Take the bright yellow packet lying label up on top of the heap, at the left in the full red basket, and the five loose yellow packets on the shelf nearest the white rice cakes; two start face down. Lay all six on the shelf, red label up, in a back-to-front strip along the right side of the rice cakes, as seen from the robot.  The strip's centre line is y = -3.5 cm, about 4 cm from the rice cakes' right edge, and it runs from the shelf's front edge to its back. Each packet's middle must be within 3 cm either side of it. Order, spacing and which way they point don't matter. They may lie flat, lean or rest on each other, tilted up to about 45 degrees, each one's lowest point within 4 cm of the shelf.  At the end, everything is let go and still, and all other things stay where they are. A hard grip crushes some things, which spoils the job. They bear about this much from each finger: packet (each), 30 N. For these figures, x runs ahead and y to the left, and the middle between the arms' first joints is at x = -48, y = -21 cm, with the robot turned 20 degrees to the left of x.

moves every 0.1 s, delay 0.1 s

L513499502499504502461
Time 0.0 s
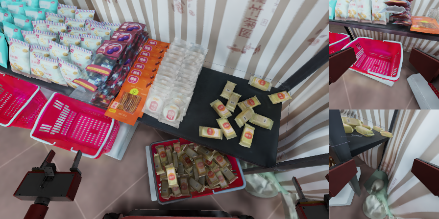C566 R623649254502535594596472508092e638634108 L412650275502536593600500498092e407645131

R497502498 L526498505498507503461
R497502498 L543496509496512505484
R499501499 L555495511495517507500
L561494512495519508500
L563494513495520509500
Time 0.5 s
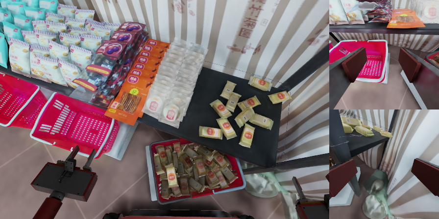C566 R623649254502535594596472508092e638634108 L433649278518544588597508476054e401646143

L564493514495521509500
L563493513494521509500
L564492513494521509500
L564491514494522509500
L563491514494522509500
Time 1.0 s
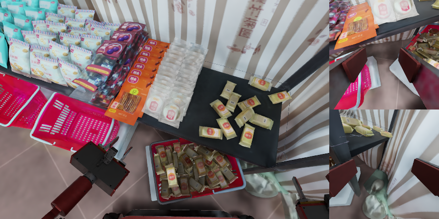C566 R623649254502535594596472508092e638634108 L468647282542558570577518439054e397644176

L563491515495522509500
L565491514495522509500
L565490514494522509500
L565489514494521509500
L565489514495521508500
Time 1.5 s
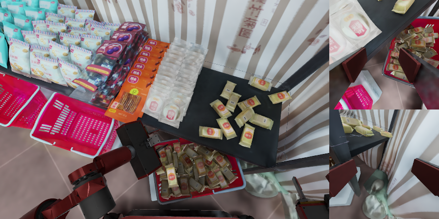C566 R623649254502535594596472508092e638634108 L501646287554574541541519411054e408629214

L566489513495521508500
L565489513494520508500
L565488513494519508500e572444533
L566487512495519508500e579436524
L555489508496515505500
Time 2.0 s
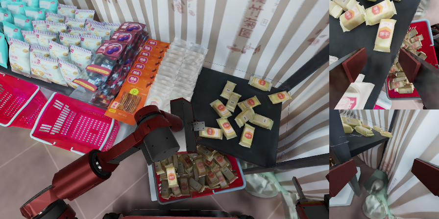C566 R623649254502535594596472508092e638634108 L534644293551585511501512401054e436604236

L542489507497511504500
L521493505499505502500
L509492501
L502497501
hold
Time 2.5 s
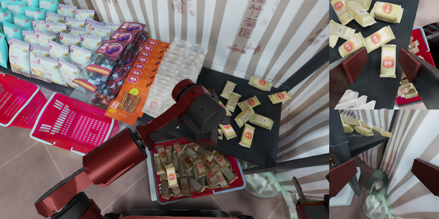C566 R623649254502535594596472508092e638634108 L548641295548588502487509401054e456584240

hold
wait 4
L496507497496501501500
L491514493493503501500
L493520494494502501500
L496525496496501501500
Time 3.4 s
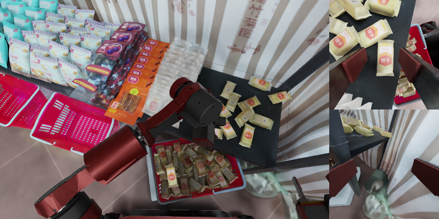C566 R623649254502535594596472508092e638634108 L546645293547588496485503401054e457583240

L499520498
L500514499
L500507500
L500501500
hold
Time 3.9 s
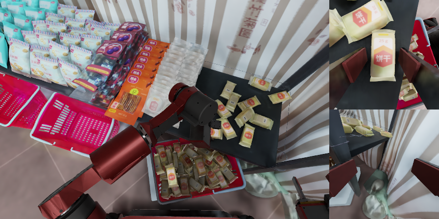C566 R623649254502535594596472508092e638634108 L545653293546589493485501401054e459582239

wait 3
L500501500500500500495
L500501500500500500495
L500500500500500500490
L500500500500500500490
L500501500500500500490
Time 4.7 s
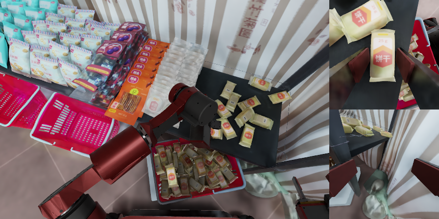C566 R623649254502535594596472508092e638634108 L545653293546589493485500401043e459582239

L500501500500500500490
L500489500500500500491
L500477500500500500493
L494476502500489500495
L489479504500478500495
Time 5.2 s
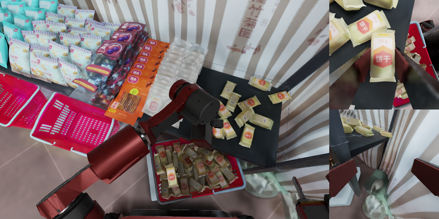C566 R623649254502535594596472508092e638634108 L546646293547588495488500401035e457584239

L482494504500471500505
L482501505500467500500
L482504505500466500500
L483503505501466500500e502533478
L483503504501465500500e511529476
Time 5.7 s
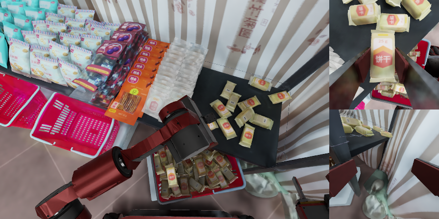C566 R623649254502535594596472508092e638634108 L537643296542588521546500411035e447600235

L483503503500465500500
L483501504500467501500
L484501503500468501500
L489511502500476500500e519511481
L492521501500484500500e515513481
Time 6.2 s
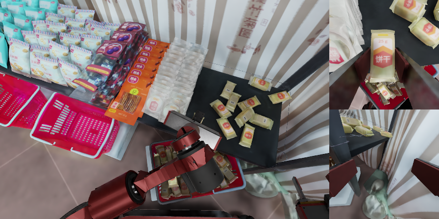C566 R623649254502535594596472508092e638634108 L529644298522588542589500454035e453610226

L496522500500491500500
L499519500
L500510500
L500503500
hold
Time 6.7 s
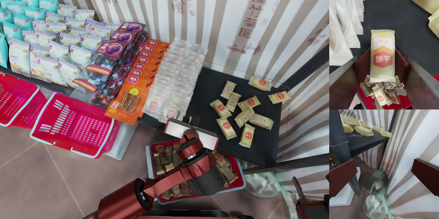C566 R623649254502535594596472508092e638634108 L527652298517588544593500464035e456614220

hold
L500499500500500500516
L500499500500500500516
L500490500500500500505
L500481500
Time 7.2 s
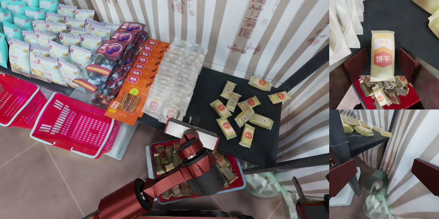C566 R623649254502535594596472508092e638634108 L527652298517588544593500464051e457614220

L495476487501496500500
L490475474501491500500
L483487458502486500500e512525466
L479497448503482500500e514533452
L478504442502480500500
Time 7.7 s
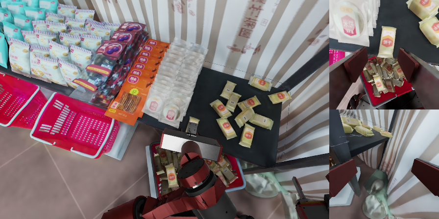C566 R623649254502535594596472508092e638634108 L521641286509587549598501480051e460619212

L479503443503481499500
L478510445503482500500e511526445
L479516446502482500500e512524439
L486536461501487499500
L492552477500493500500
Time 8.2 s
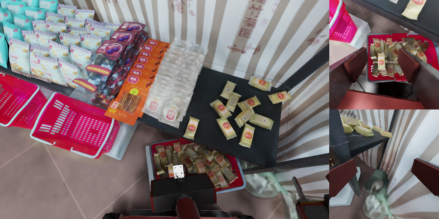C566 R623649254502535594596472508092e638634108 L510647258492584554599500514051e463632186

L495558489e491516457
L498556496e497512458
L499544497
L499531498
L500515499e502501487
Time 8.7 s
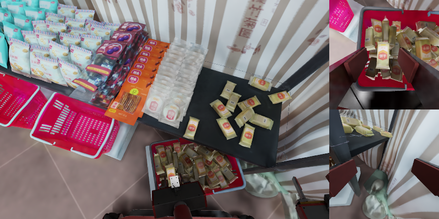C566 R623649254502535594596472508092e638634108 L508672254490584553598500519051e459639170

L500503500e505499490
hold
hold
hold
L499509501500501500500
L499518502
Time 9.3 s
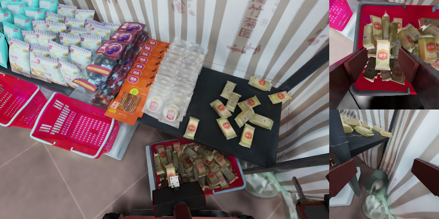C566 R623649254502535594596472508092e638634108 L508675254490584553598500518051e460639167

L498526501500502500500e499502486
L499530501e500502483
L499526499
L500517500
L500508500
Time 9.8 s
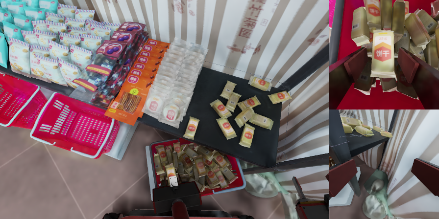C566 R623649254502535594596472508092e638634108 L508688254491584553599500516051e458640163

Le504499495
Le504499495
hold
hold
hold
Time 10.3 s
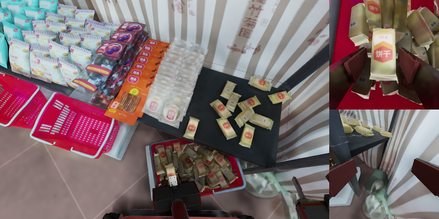C566 R623649254502535594596472508092e638634107 L508689255491584554599500517051e459640162

R495496490498501504500 L500500500500500500495
R490493481497501508500 L500500500500500500495
R481488467494502515500 L500500500500500500490
R475484456491503521500 L500500500500500500490e506498493
R461481463491503520500 L500500500500500500490e507497491
R449479474491503517500 L500501500500500500491
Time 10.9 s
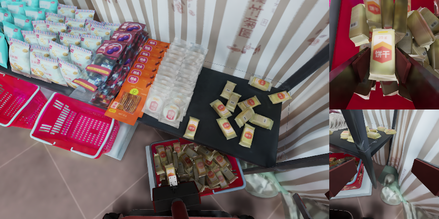C566 R613643239495544590600497506092e630630100 L508689255491584554599500516039e460640161

R442480496493503511500 L499489500500500500492
R440483512495503505500 L500476500500500500495
R440482521496503503500 L501458500500500500495
R440482524496503502500 L500444500500500500505e528485492
R445483532495505502500 L500437501e534481493
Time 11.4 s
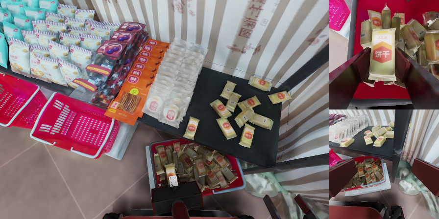C566 R583635241494553585599512500092e592636111 L508676255491584553599501516038e464637161

R450484537494506502500 L500435500
R466487533494506502500 L505437514500501499500
R480490528495505501500 L510442526500503500500
R491495515498503501500e478490519 L507466519e517484521
R496497504 L512486532501504499500e509486526
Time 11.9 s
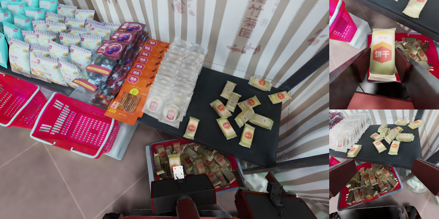C566 R565629257500561580599514490092e557628133 L511645260493584554599500513038e478627168

L519494552500508500500
Re500500500 L513492538501506500500e502488534
Re500500500 L503496511e493500518
L510501527500504500500
L521501554500508500500
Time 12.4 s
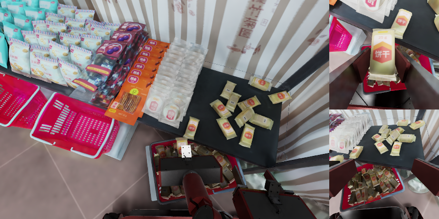C566 R564628257500561580598514489092e556627134 L517643275498584554600500504038e479622183

L525498564500510500500
L526498563500510500500
L526497562501510499500e494462555
L525497560501510499500e491456556
L517508546500507500500
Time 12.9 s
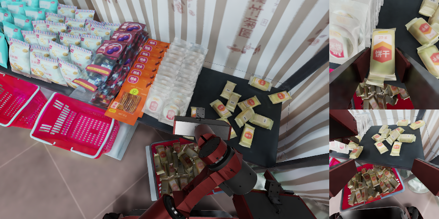C566 R564628257500561580598514489092e556627134 L531643307507584554599500486038e479607207

L513516531501505500500
L508519514
L504518503
L503511499
L503504498
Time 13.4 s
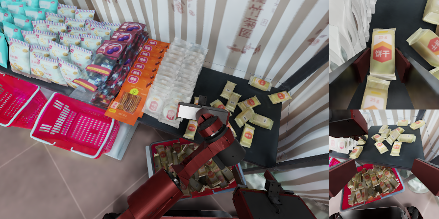C566 R564628257500561580598514489092e556627134 L534651318510584554598500481038e476597219

L504501498
L503501498
L503501498
L504502498
L502501499
hold
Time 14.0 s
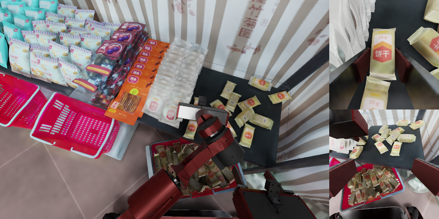C566 R564628257500561580598514489092e556627134 L535651318510584554598500481038e476597219

hold
hold
hold
R498502510500498499495 L500500500500500500514
R495504519501496498495 L500499500500500500512
R491506535502494497490 L500489500
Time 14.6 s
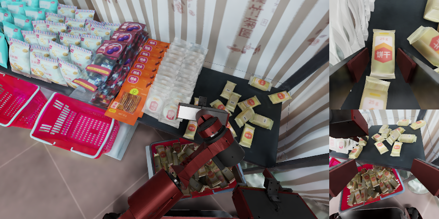C566 R564629259499561579599513491089e557629137 L535651318510584554598500481048e476597219

R488509547503492496490 L500480500
R488510555504489495490 L496466497499500497500
R488511558503488494490 L491454495499501494500
R495511557503483495490 L473464485497502484500
R500510554504478495490 L457479474494504475500
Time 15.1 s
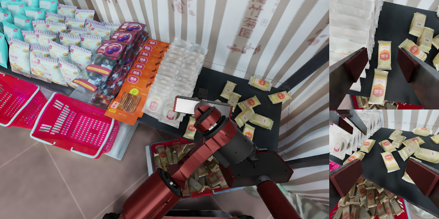C566 R557635285488557581599505512071e567635159 L532634316518583553597492479050e476600217

R509508536503482496490 L448489470493505472500e471548478
R511504519501486498490 L449486471494505471500e471537484
R507501508500493499492 L450486472494505472500
R503501502500498500495 L452485473494505473500
L463488480495503479500
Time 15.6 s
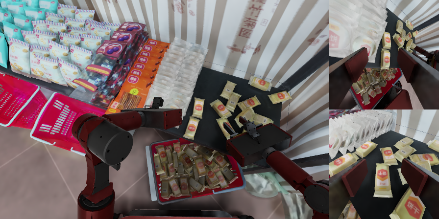C566 R561638299471556577593500536055e585640176 L506625302562568539578443473050e463619208

L473491486497502485500
L487495492499502493500
L495499498
hold
hold
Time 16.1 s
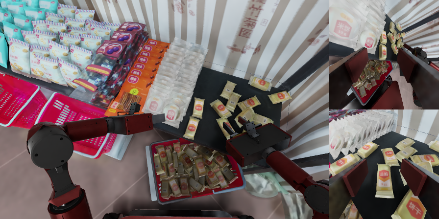C566 R560638299470556577593500536054e585641176 L496622297574557535566430474050e457623207

hold
R500509499
R500519498
R500527498
R501531499
R501525499
R500517499
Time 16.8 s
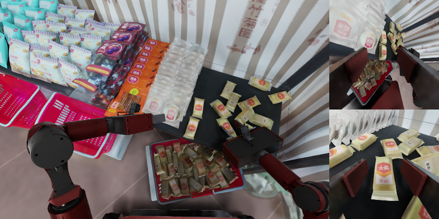C566 R560648299470556578593500536054e587642171 L496622297574557535566430474050e457623207

R499508499
R500502500
hold
hold
R500500500500499500495
R500500500500499500495
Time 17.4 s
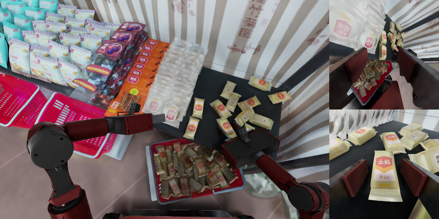C566 R560651298470555578593500536053e588643170 L496622297574557535566430474050e457623207

R501501500500500500490
R500501500500500500490
R500500500500500500490
R500500500500500500490
R500491500500500500490
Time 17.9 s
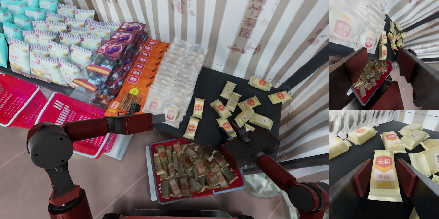C566 R560651298469555577593500537037e587643170 L496622297574557535566430474050e457623207

R500481500500500500493
R494477508500508500495
R488475517499516500495
R479484532499519500505
R475493545498521499500
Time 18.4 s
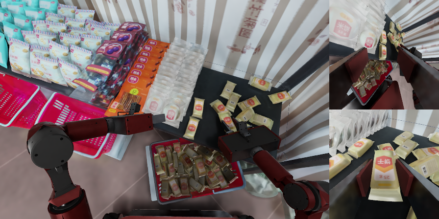C566 R558644303482557580598500521035e578637176 L496622297574557535566430474050e457623207

R476497552497511499500
R477495557498500499500
R485497557497496499500
R486497554497494500500
R491508539498495500500
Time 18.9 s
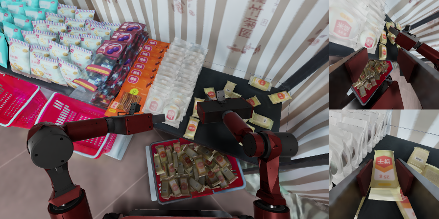C566 R547643331491562578599500512035e567623198 L496622297574557535566430474050e457623207

R495519524
R498520511
R501516503
R501508500
hold
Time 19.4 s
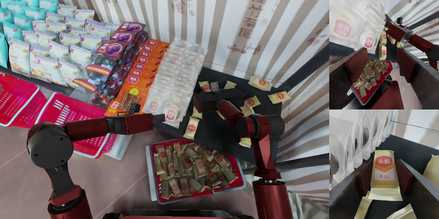C566 R545650340488563577599500515035e572618208 L496622297574557535566430474050e457623207

hold
hold
hold
R500499500500499500517
R500498500500499500517
R500487500500500500505
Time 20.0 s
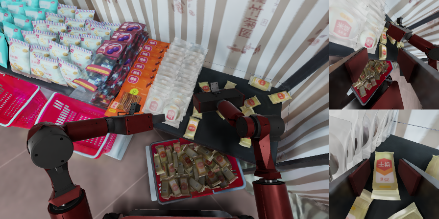C566 R545650340487562577599500516049e572618208 L496622297574557535566430474050e457623207

R500476500
R517475501496512500500
R531476502492523501500
R540482502491529500500
R544490502490532500500
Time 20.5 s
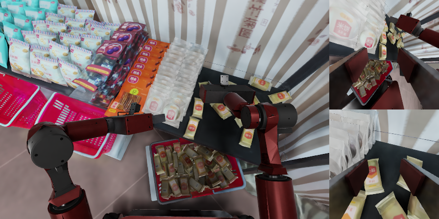C566 R555641340505569573600502491052e568611213 L496622297574557535566430474050e457623207

R535494501491525500500
R526493502494518500500
R513497501497509500500
R504498501
hold
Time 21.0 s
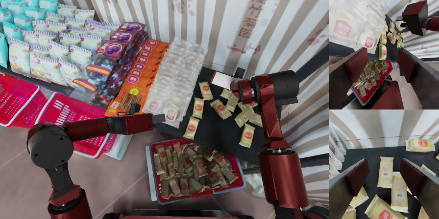C566 R568637341527576559591500458052e569599223 L496622297574557535566430474050e457623207

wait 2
R501510499
R503519498500502500500
R503527498
R502530499
R501525499
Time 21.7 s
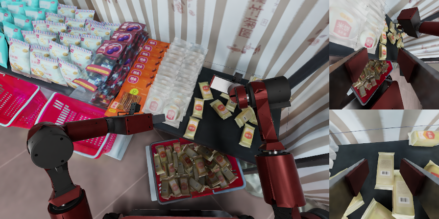C566 R568646340528576558590501457052e569601222 L496622297574557535566430474050e457623207

R501517499
R500508500
R500503500
hold
hold
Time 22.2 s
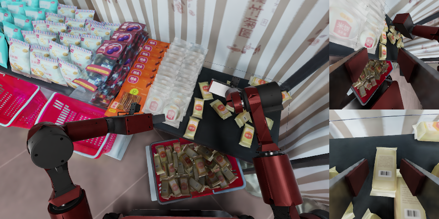C566 R569650341528575559590500457052e571603222 L496622297574557535566430474050e457623207

hold
R500501499500501501495 L500500501500500500506
R500501499500501501495 L500500500500500500506
R499501499500501500490
R500501500500501500490
R501501500499500500490
R500501499499500500490
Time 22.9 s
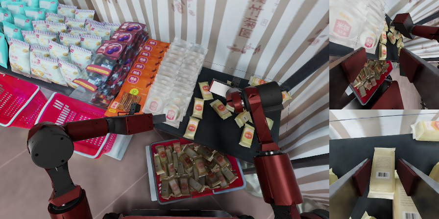C566 R570651341529575559590500456039e571603222 L496623297574557535566430474055e457623207

R500491499500500500491
R500480500500500500495
R489470490503500508495 L505500502497500495500
R479464479507499515495 L509499503495500490500
R468471466511499523505 L515498506492499482500
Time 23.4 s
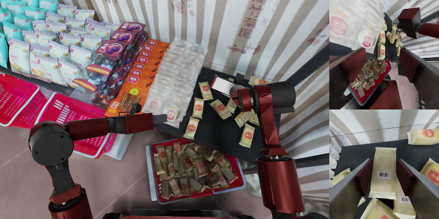C566 R567641338523576561590508456037e567605217 L498623297577555533563426476055e458622207

R461477458513499529500 L520498507490499477500
R459479455513499531500 L522498507488500474500
R460479456513499531500 L523497508488500471500
R461478456513498531500 L523496509487500471500
R461478456513498531500 L523497509487500471500
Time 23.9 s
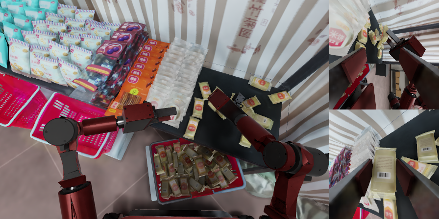C566 R547628316484560579571562467037e554617187 L509622300594521525523403495055e459621208

R462477457513499530500 L522496509488499472500
R462478457513499529500 L521497509488500473500
R470484465510499523500 L516497507491500479500
R479490474507499516500 L511497506493500485500
R490494488503500508500 L506498503496500492500
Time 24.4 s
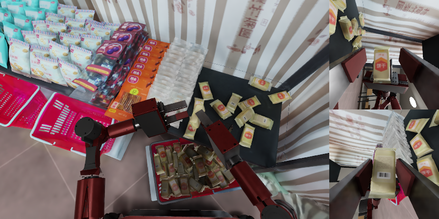C566 R528617296461526588532594487037e549623158 L520621304595483524479404515055e459618210

R497499497
hold
hold
hold
L509496495
L518492490
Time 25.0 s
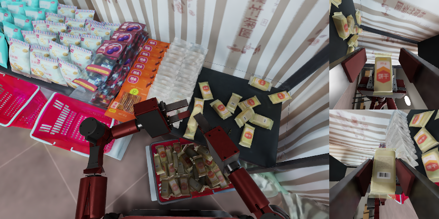C566 R527617294460523589528595488037e549624154 L521620304594479525474405517055e460618210

L520492489
L517494491
L509497495
L503499499
hold
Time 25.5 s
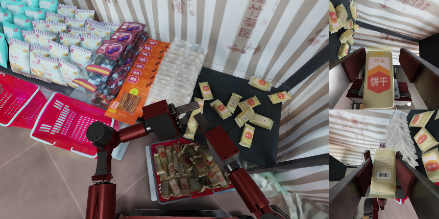C566 R527617294460523589528595488037e549624154 L528616301594478525474405517055e466617206

hold
L500500499500500500495
L500500499500500500495
L501500500500500500490
L501500500500500500490
L500500500500500500490
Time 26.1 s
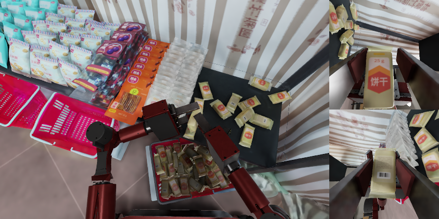C566 R527617294460523589528595488037e549624154 L528616301594479525474405517045e466617206

L500500500500500500490
L500500500500500500490
L500500500500500500492
L500500500500500500493
L500500500500500500495
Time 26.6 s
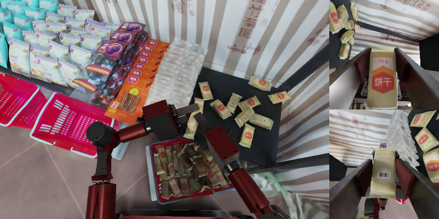C566 R526616294460523589528595488037e549623154 L528617301594479525474405517036e466617206

R501500500500500499514 L500500500500500500505
R501500500500500500513
R509497495
R516494491
R526495483500499494500 L502503503503500506500
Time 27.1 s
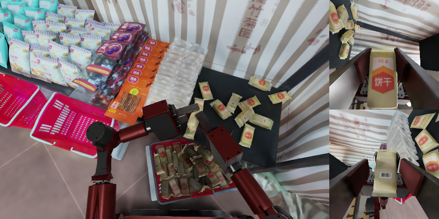C566 R529615293460522589528595489050e549624153 L528617301594479525474405517036e466617206

R534497475499498488500 L503506506505500511500
R534507471498498479500 L504509511508500519500
R530515469497497471500 L506512514511500526500
R528517469496496469500 L507512516513500529500
R529515470497497469500 L506513516513500530500
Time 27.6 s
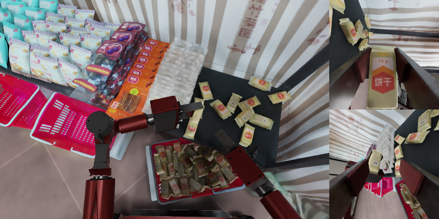C566 R544618279467539586560579487050e553627148 L531622305597507524506400504036e466614209

R529515470497497469500 L506512516514500531500
R528516469497497469500 L506512516514500531500
R528516470497497470500 L506511516513500531500
R527516471496497471500 L505511515513500530500
R522512477497498478500 L506511515514501530500
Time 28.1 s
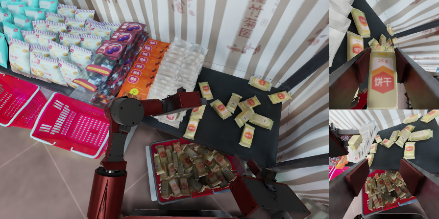C566 R559626263490558581594533488050e558631141 L534629314580551532559421480036e469608214

R516508483498498484500 L506511516514501531500
R508505491499499492500 L505510517513500531500
R502501498 L505510517513500530500
L505510516513501529500
L506510516513501528500
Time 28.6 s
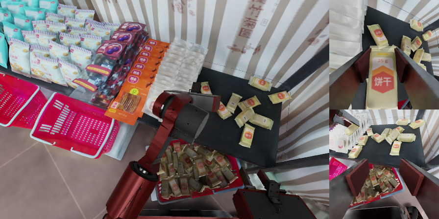C566 R564629257500561579598514489050e561632137 L536636322543577547589471466036e474601218

L504517512510500520500
L503524508506500512500
L501523504502500506500
L500515502
L500507501
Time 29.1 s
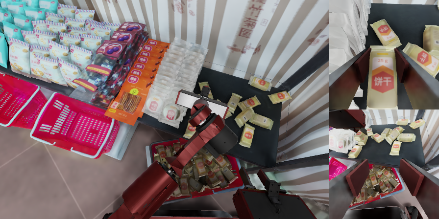C566 R564629257500561579598514489050e561632137 L538646326523579557593499464036e476595221

L499503500
hold
hold
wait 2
R501502511499503501500 L500499500500500500514
R502504522497506502500 L500498500500500500514
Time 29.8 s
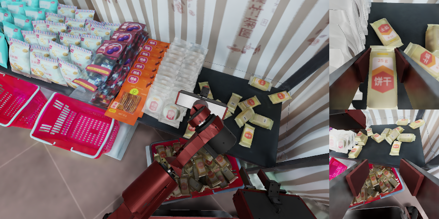C566 R565629258501561579598514488050e560631139 L538647326522579557593500464040e475595221

R502504540495510503500 L500488500
R502505553494514504500 L500478500
R502504560494516504500 L491469493498500495500
R502505563493517504500 L481462486496500490500
R502505564493517504500 L465475473492500482500
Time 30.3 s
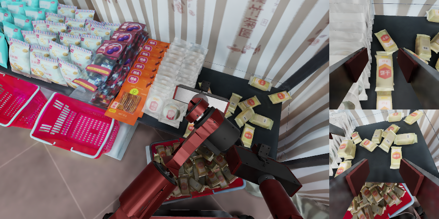C566 R567634282515570570591518463050e551623164 L536635325526579556593495463050e475597219

R502504564493516504500 L454487465490500477500
R504504563493516504500 L449494461489500475500
R504503562493516504500 L450490462489500475500
R504502549495512503500 L451490463489500475500
R503500537496509502500 L452489464490500476500e480520492
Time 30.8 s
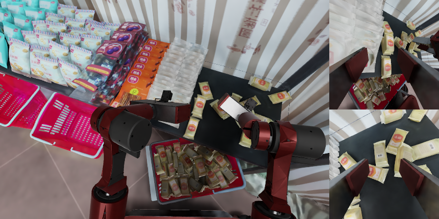C566 R568637314527580554575519436050e552609200 L512626307559570542581451468050e470613209

R501499519498504501500 L462491473492500482500e482515496
R501498506 L472494481494500487500
L487496490497500493500
L496499497
hold
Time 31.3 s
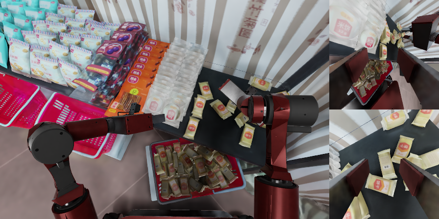C566 R570637321529581551570518431050e556603210 L496623297574557535566430475049e463619207

hold
hold
R502509501500503495507
R502517503501506491507
R502526504501505490500
R502531504501504491500
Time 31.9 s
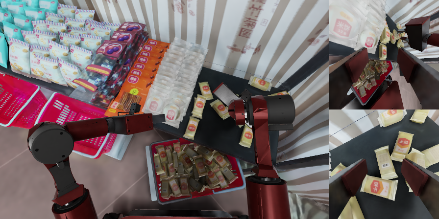C566 R569643321537579549568513427056e557603211 L496623297574557535566429475049e463619207

R502525502500502495500
R502517500
R501508500
R500502500
hold
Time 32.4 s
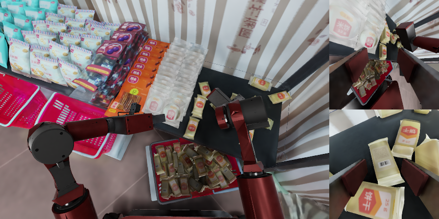C566 R570651322543576548566509426056e559604212 L496623297574557535566429475049e463619207

hold
R500501500500500500495
R500501500500500500495
R500500500500500500490
R500500500500500500490
R500500500500500500490
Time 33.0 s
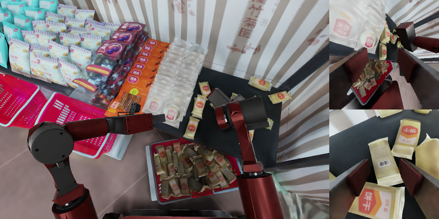C566 R570651322543576548566509426046e559604212 L496623297574557535566429475049e463619207

R500500500500500500490
R500500500500500500490
R500500500500500500490
R500500500500500500495
R500490500500500500495 L500500500500500500507
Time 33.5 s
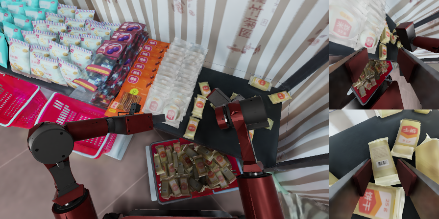C566 R570651322543576548566509426040e559605211 L496623297574557535566429475049e463619207

R500480500500500500495 L500500500500500500507
R489470493504499508505 L504500501498500495500
R478464485508498515500 L509499502496500490500
R466471475511498523500 L514498504493500483500
R459476471514497529500 L518497505490500477500
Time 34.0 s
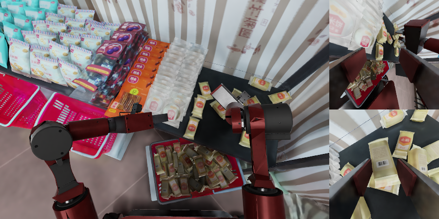C566 R564638318531577556565525429040e553606204 L499623297580550532558422478056e464619207

R458479469515497530500 L520497505488500474500
R459479469515497530500 L521497505487500472500
R458479469515497530500 L522496506487500471500
R460479469514497530500 L521496506488499471500
R460478469514497530500e499514448 L520496506488499472500
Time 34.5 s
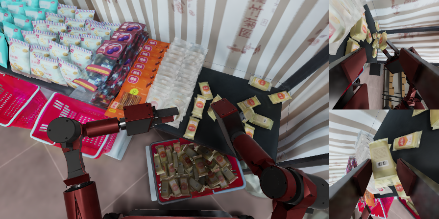C566 R542626303487563577541574447040e542611175 L511621299596512524512401499056e464617208

R461478470514497529500e506518449 L520497506488500473500
R470485476511497522500 L516497505491500479500
R478490481507498516500 L511498504493500485500
R489495490504499508500 L505499502496500492500
R498500497
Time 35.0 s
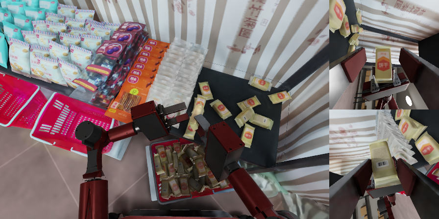C566 R525616291463535586508594466040e542617155 L519620302595480525475405517056e463617208

hold
hold
hold
L510495497
L520490492
L521489492
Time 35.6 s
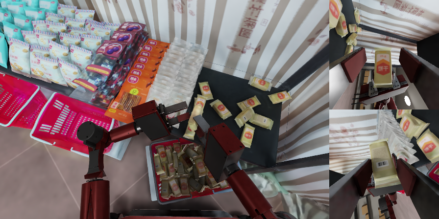C566 R525616291462534586508594467040e543617154 L521618301594479526474405517056e465616208

L518492493
L510496496
L503499498
hold
hold
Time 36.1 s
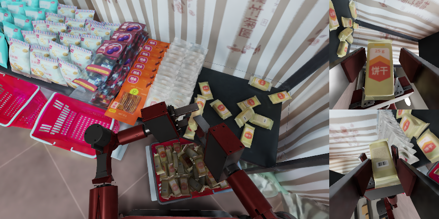C566 R525616291462534586508594467040e543617154 L527615299594478525473405517056e471614205

L501500500500500500495
L501500500500500501495
L500500500500500501490
L500500500500500500490
L500500500500500500490
L500500500500500500490
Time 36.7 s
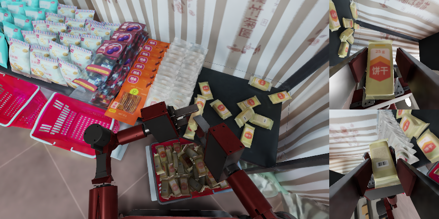C566 R525616291462534586508594467040e543617154 L527616299594479526474405517042e471614205

L501500500500500500490
L500500500500500500491
L500500500500500500493
L500500500500500500495
R501499500500500500514 L500500500500500500495
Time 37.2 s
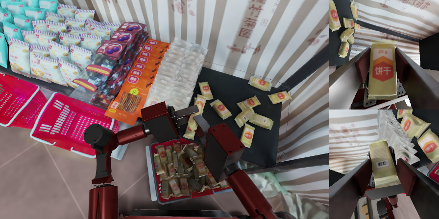C566 R525615291462533586508594467040e543617154 L527616299594479525474405518035e471614205

R502499500500500500510 L500500500500500500505
R510496495
R518493489
R528497480500498491500 L501503500503500506500
R536501474500495482500 L501506501505500511500
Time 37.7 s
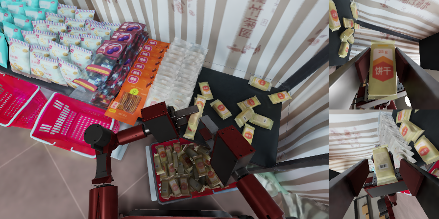C566 R531614288463535586510594467050e544619153 L527616299595481525476404517035e471614205

R535508473500493474500 L501509501508500519500
R530513474501492468500 L501512502511500526500
R528515474501491466500 L502513502512500529500
R528515474501491467500 L502514502513500530500
R527515475501491467500 L502513501513500530500
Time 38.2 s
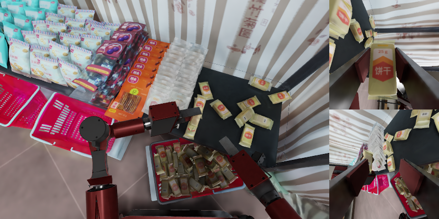C566 R547619274474551582561574472050e554628150 L528622300595516525517402498035e473613204

R527515475501490466500 L501513502513500531500
R528515474501491467500 L501513502513500531500e507501493
R528515474501491468500 L501512502513499531500e505504492
R523512479500493475500 L500513502513499531500
R517509485500495481500 L500513502512500531500
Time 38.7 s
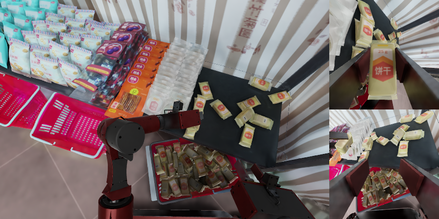C566 R561627260495560580595526486050e567637145 L528629301573559535568430477035e478612201

R508504492501497490500 L500513502512500530500
R503501498 L500512502513500530500e497509496
L500512502512500530500e492511500
L499514502512500529500
L500520502509500520500
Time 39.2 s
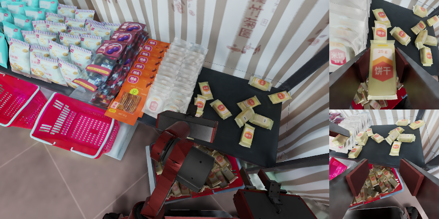C566 R565629257500561579599514490050e572639143 L529635302534578552593483466035e479614199

L500528501505500512500
L499525500502500506500
L499517500e489509501
L499509500e491506503
L499503500
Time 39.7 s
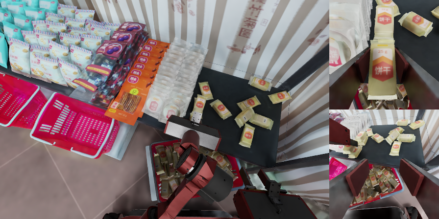C566 R565629257500561579599514490050e572639143 L528646302521579558594500466035e476617197

hold
hold
hold
R500500500500501500506 L500499500500500500514
R500500500500501500506 L500499500500500500514
R498501510498498499500 L500488500500500500505
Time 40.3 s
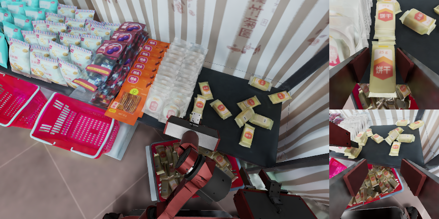C566 R565629257500561580598514489055e572639145 L528646302521579558594500466046e475618198

R497503520497496497500 L500477500
R494504536495494494500 L482471497500503498500
R492506549493492492500 L465470494500506496500
R490505558492491491500 L448479490499507495500
R490506560492490490500 L440486488498509494500
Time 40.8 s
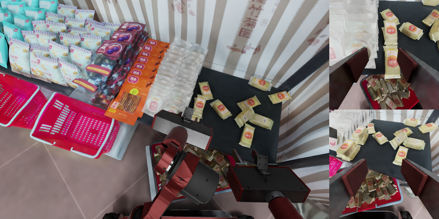C566 R562632274498568573600503500055e571637165 L519633301528578556591497460049e473619199

R491505561492489490500 L438489488498509494500e464518509
R492506562492488490500 L439488489499508494500
R494506561492486490500 L452490492499507496500
R496506559492484490500 L465493494499505497500
R500503544494486493500 L483496497
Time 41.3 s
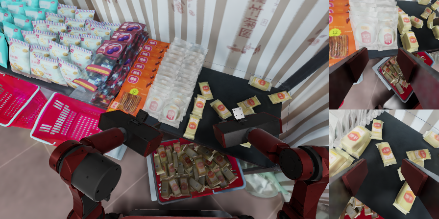C566 R557637306495580560596487525055e575626199 L490628295543576548584487447049e458626203

R502502531496487495500 L494499499
R501501515498493497500
R501500504
hold
hold
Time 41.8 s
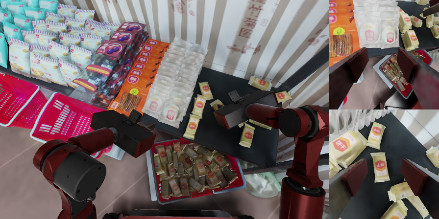C566 R559637317492583555590483539055e580619213 L487627295544576548583486446049e456626204

R500509500497496498500
R501516500494492497500
R501525500494491497500
R502531500494492497500
R501526500497496498500
R500518500
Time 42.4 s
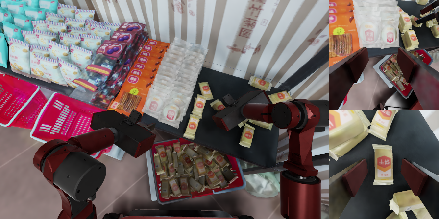C566 R558648317489588546583483552055e583618215 L487627295544576548583486446049e456626204

R500509500
R500503500
hold
hold
R500500500500500500495
R500500500500500500495
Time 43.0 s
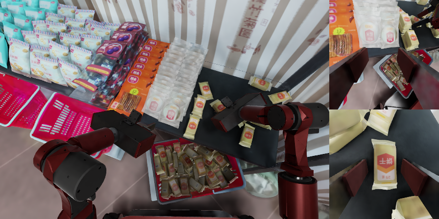C566 R558651317489588546583483553054e583620214 L487627295544576548583486446049e456626204

R500500500500500500490
R500500500500500500490
R500500500500500500490
R500501500500500500490
R500501500500500500490
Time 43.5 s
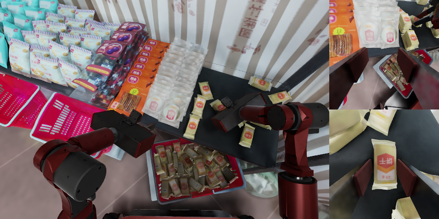C566 R558651317489588546583483553038e583619214 L487627295544576548583486446049e456626204

R501500500500500500492
R500489500500500500494
R500479500500500500495
R491472516503508501495
R483469531506516502505
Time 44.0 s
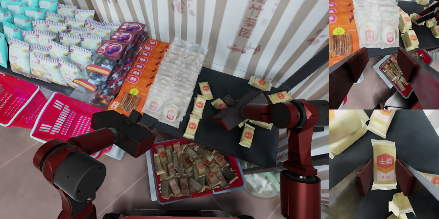C566 R558647318491588546585483550035e582617216 L487627295544576548583486446049e456626204

R474473542509521503500
R470481549510524504500
R476498538508518503500
R484511525506511501500
R492517511502505500500
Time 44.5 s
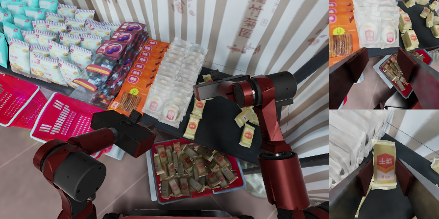C566 R546638338505580560598484514035e573602224 L487627295544576548583486446049e456626204

R498516503
R500508501
R500503500
hold
hold
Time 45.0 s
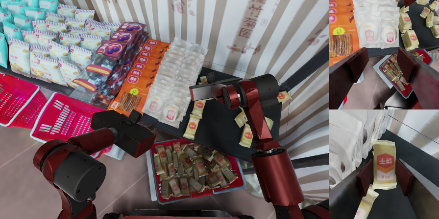C566 R545643340506580560598483512035e573601225 L487627295544576548583486446049e456626204

R500499500500500500515
R500498500500500500515
R501489500500500500505
R500479500
R501472484
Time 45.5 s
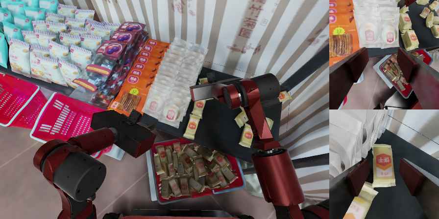C566 R546642339507580560598483511050e572601224 L487627295544576548583486446049e456626204

R504468469
R504478452
R506484442e485533459
R505489439e485530458
R505488441
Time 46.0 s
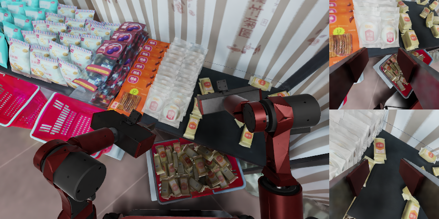C566 R548627319507579561598483511050e567611213 L487627295544576548583486446049e456626204

R504491454
R503494467
R502497484
R500500495
R500500499
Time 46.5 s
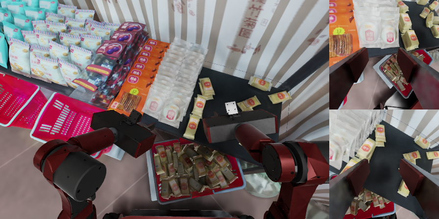C566 R550624301507580560598483511050e564618202 L487627295544576548583486446049e456626204

hold
hold
hold
hold
hold
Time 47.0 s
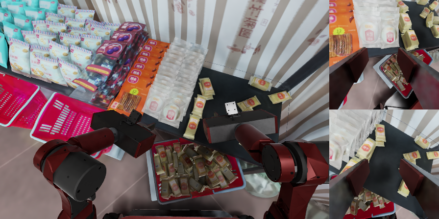C566 R550624301507580560598483511050e564618202 L487627295544576548583486446049e456626204

hold
hold
hold
hold
hold
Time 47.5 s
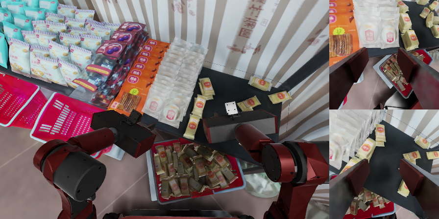C566 R550624301507580560598483511050e564618202 L487627295544576548583486446049e456626204

hold
hold
hold
hold
hold
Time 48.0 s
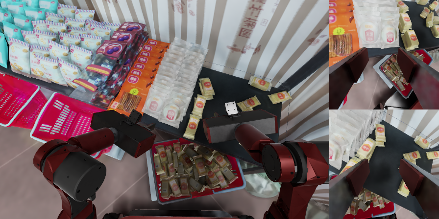C566 R550624301507580560598483511050e564618202 L487627295544576548583486446049e456626204

done
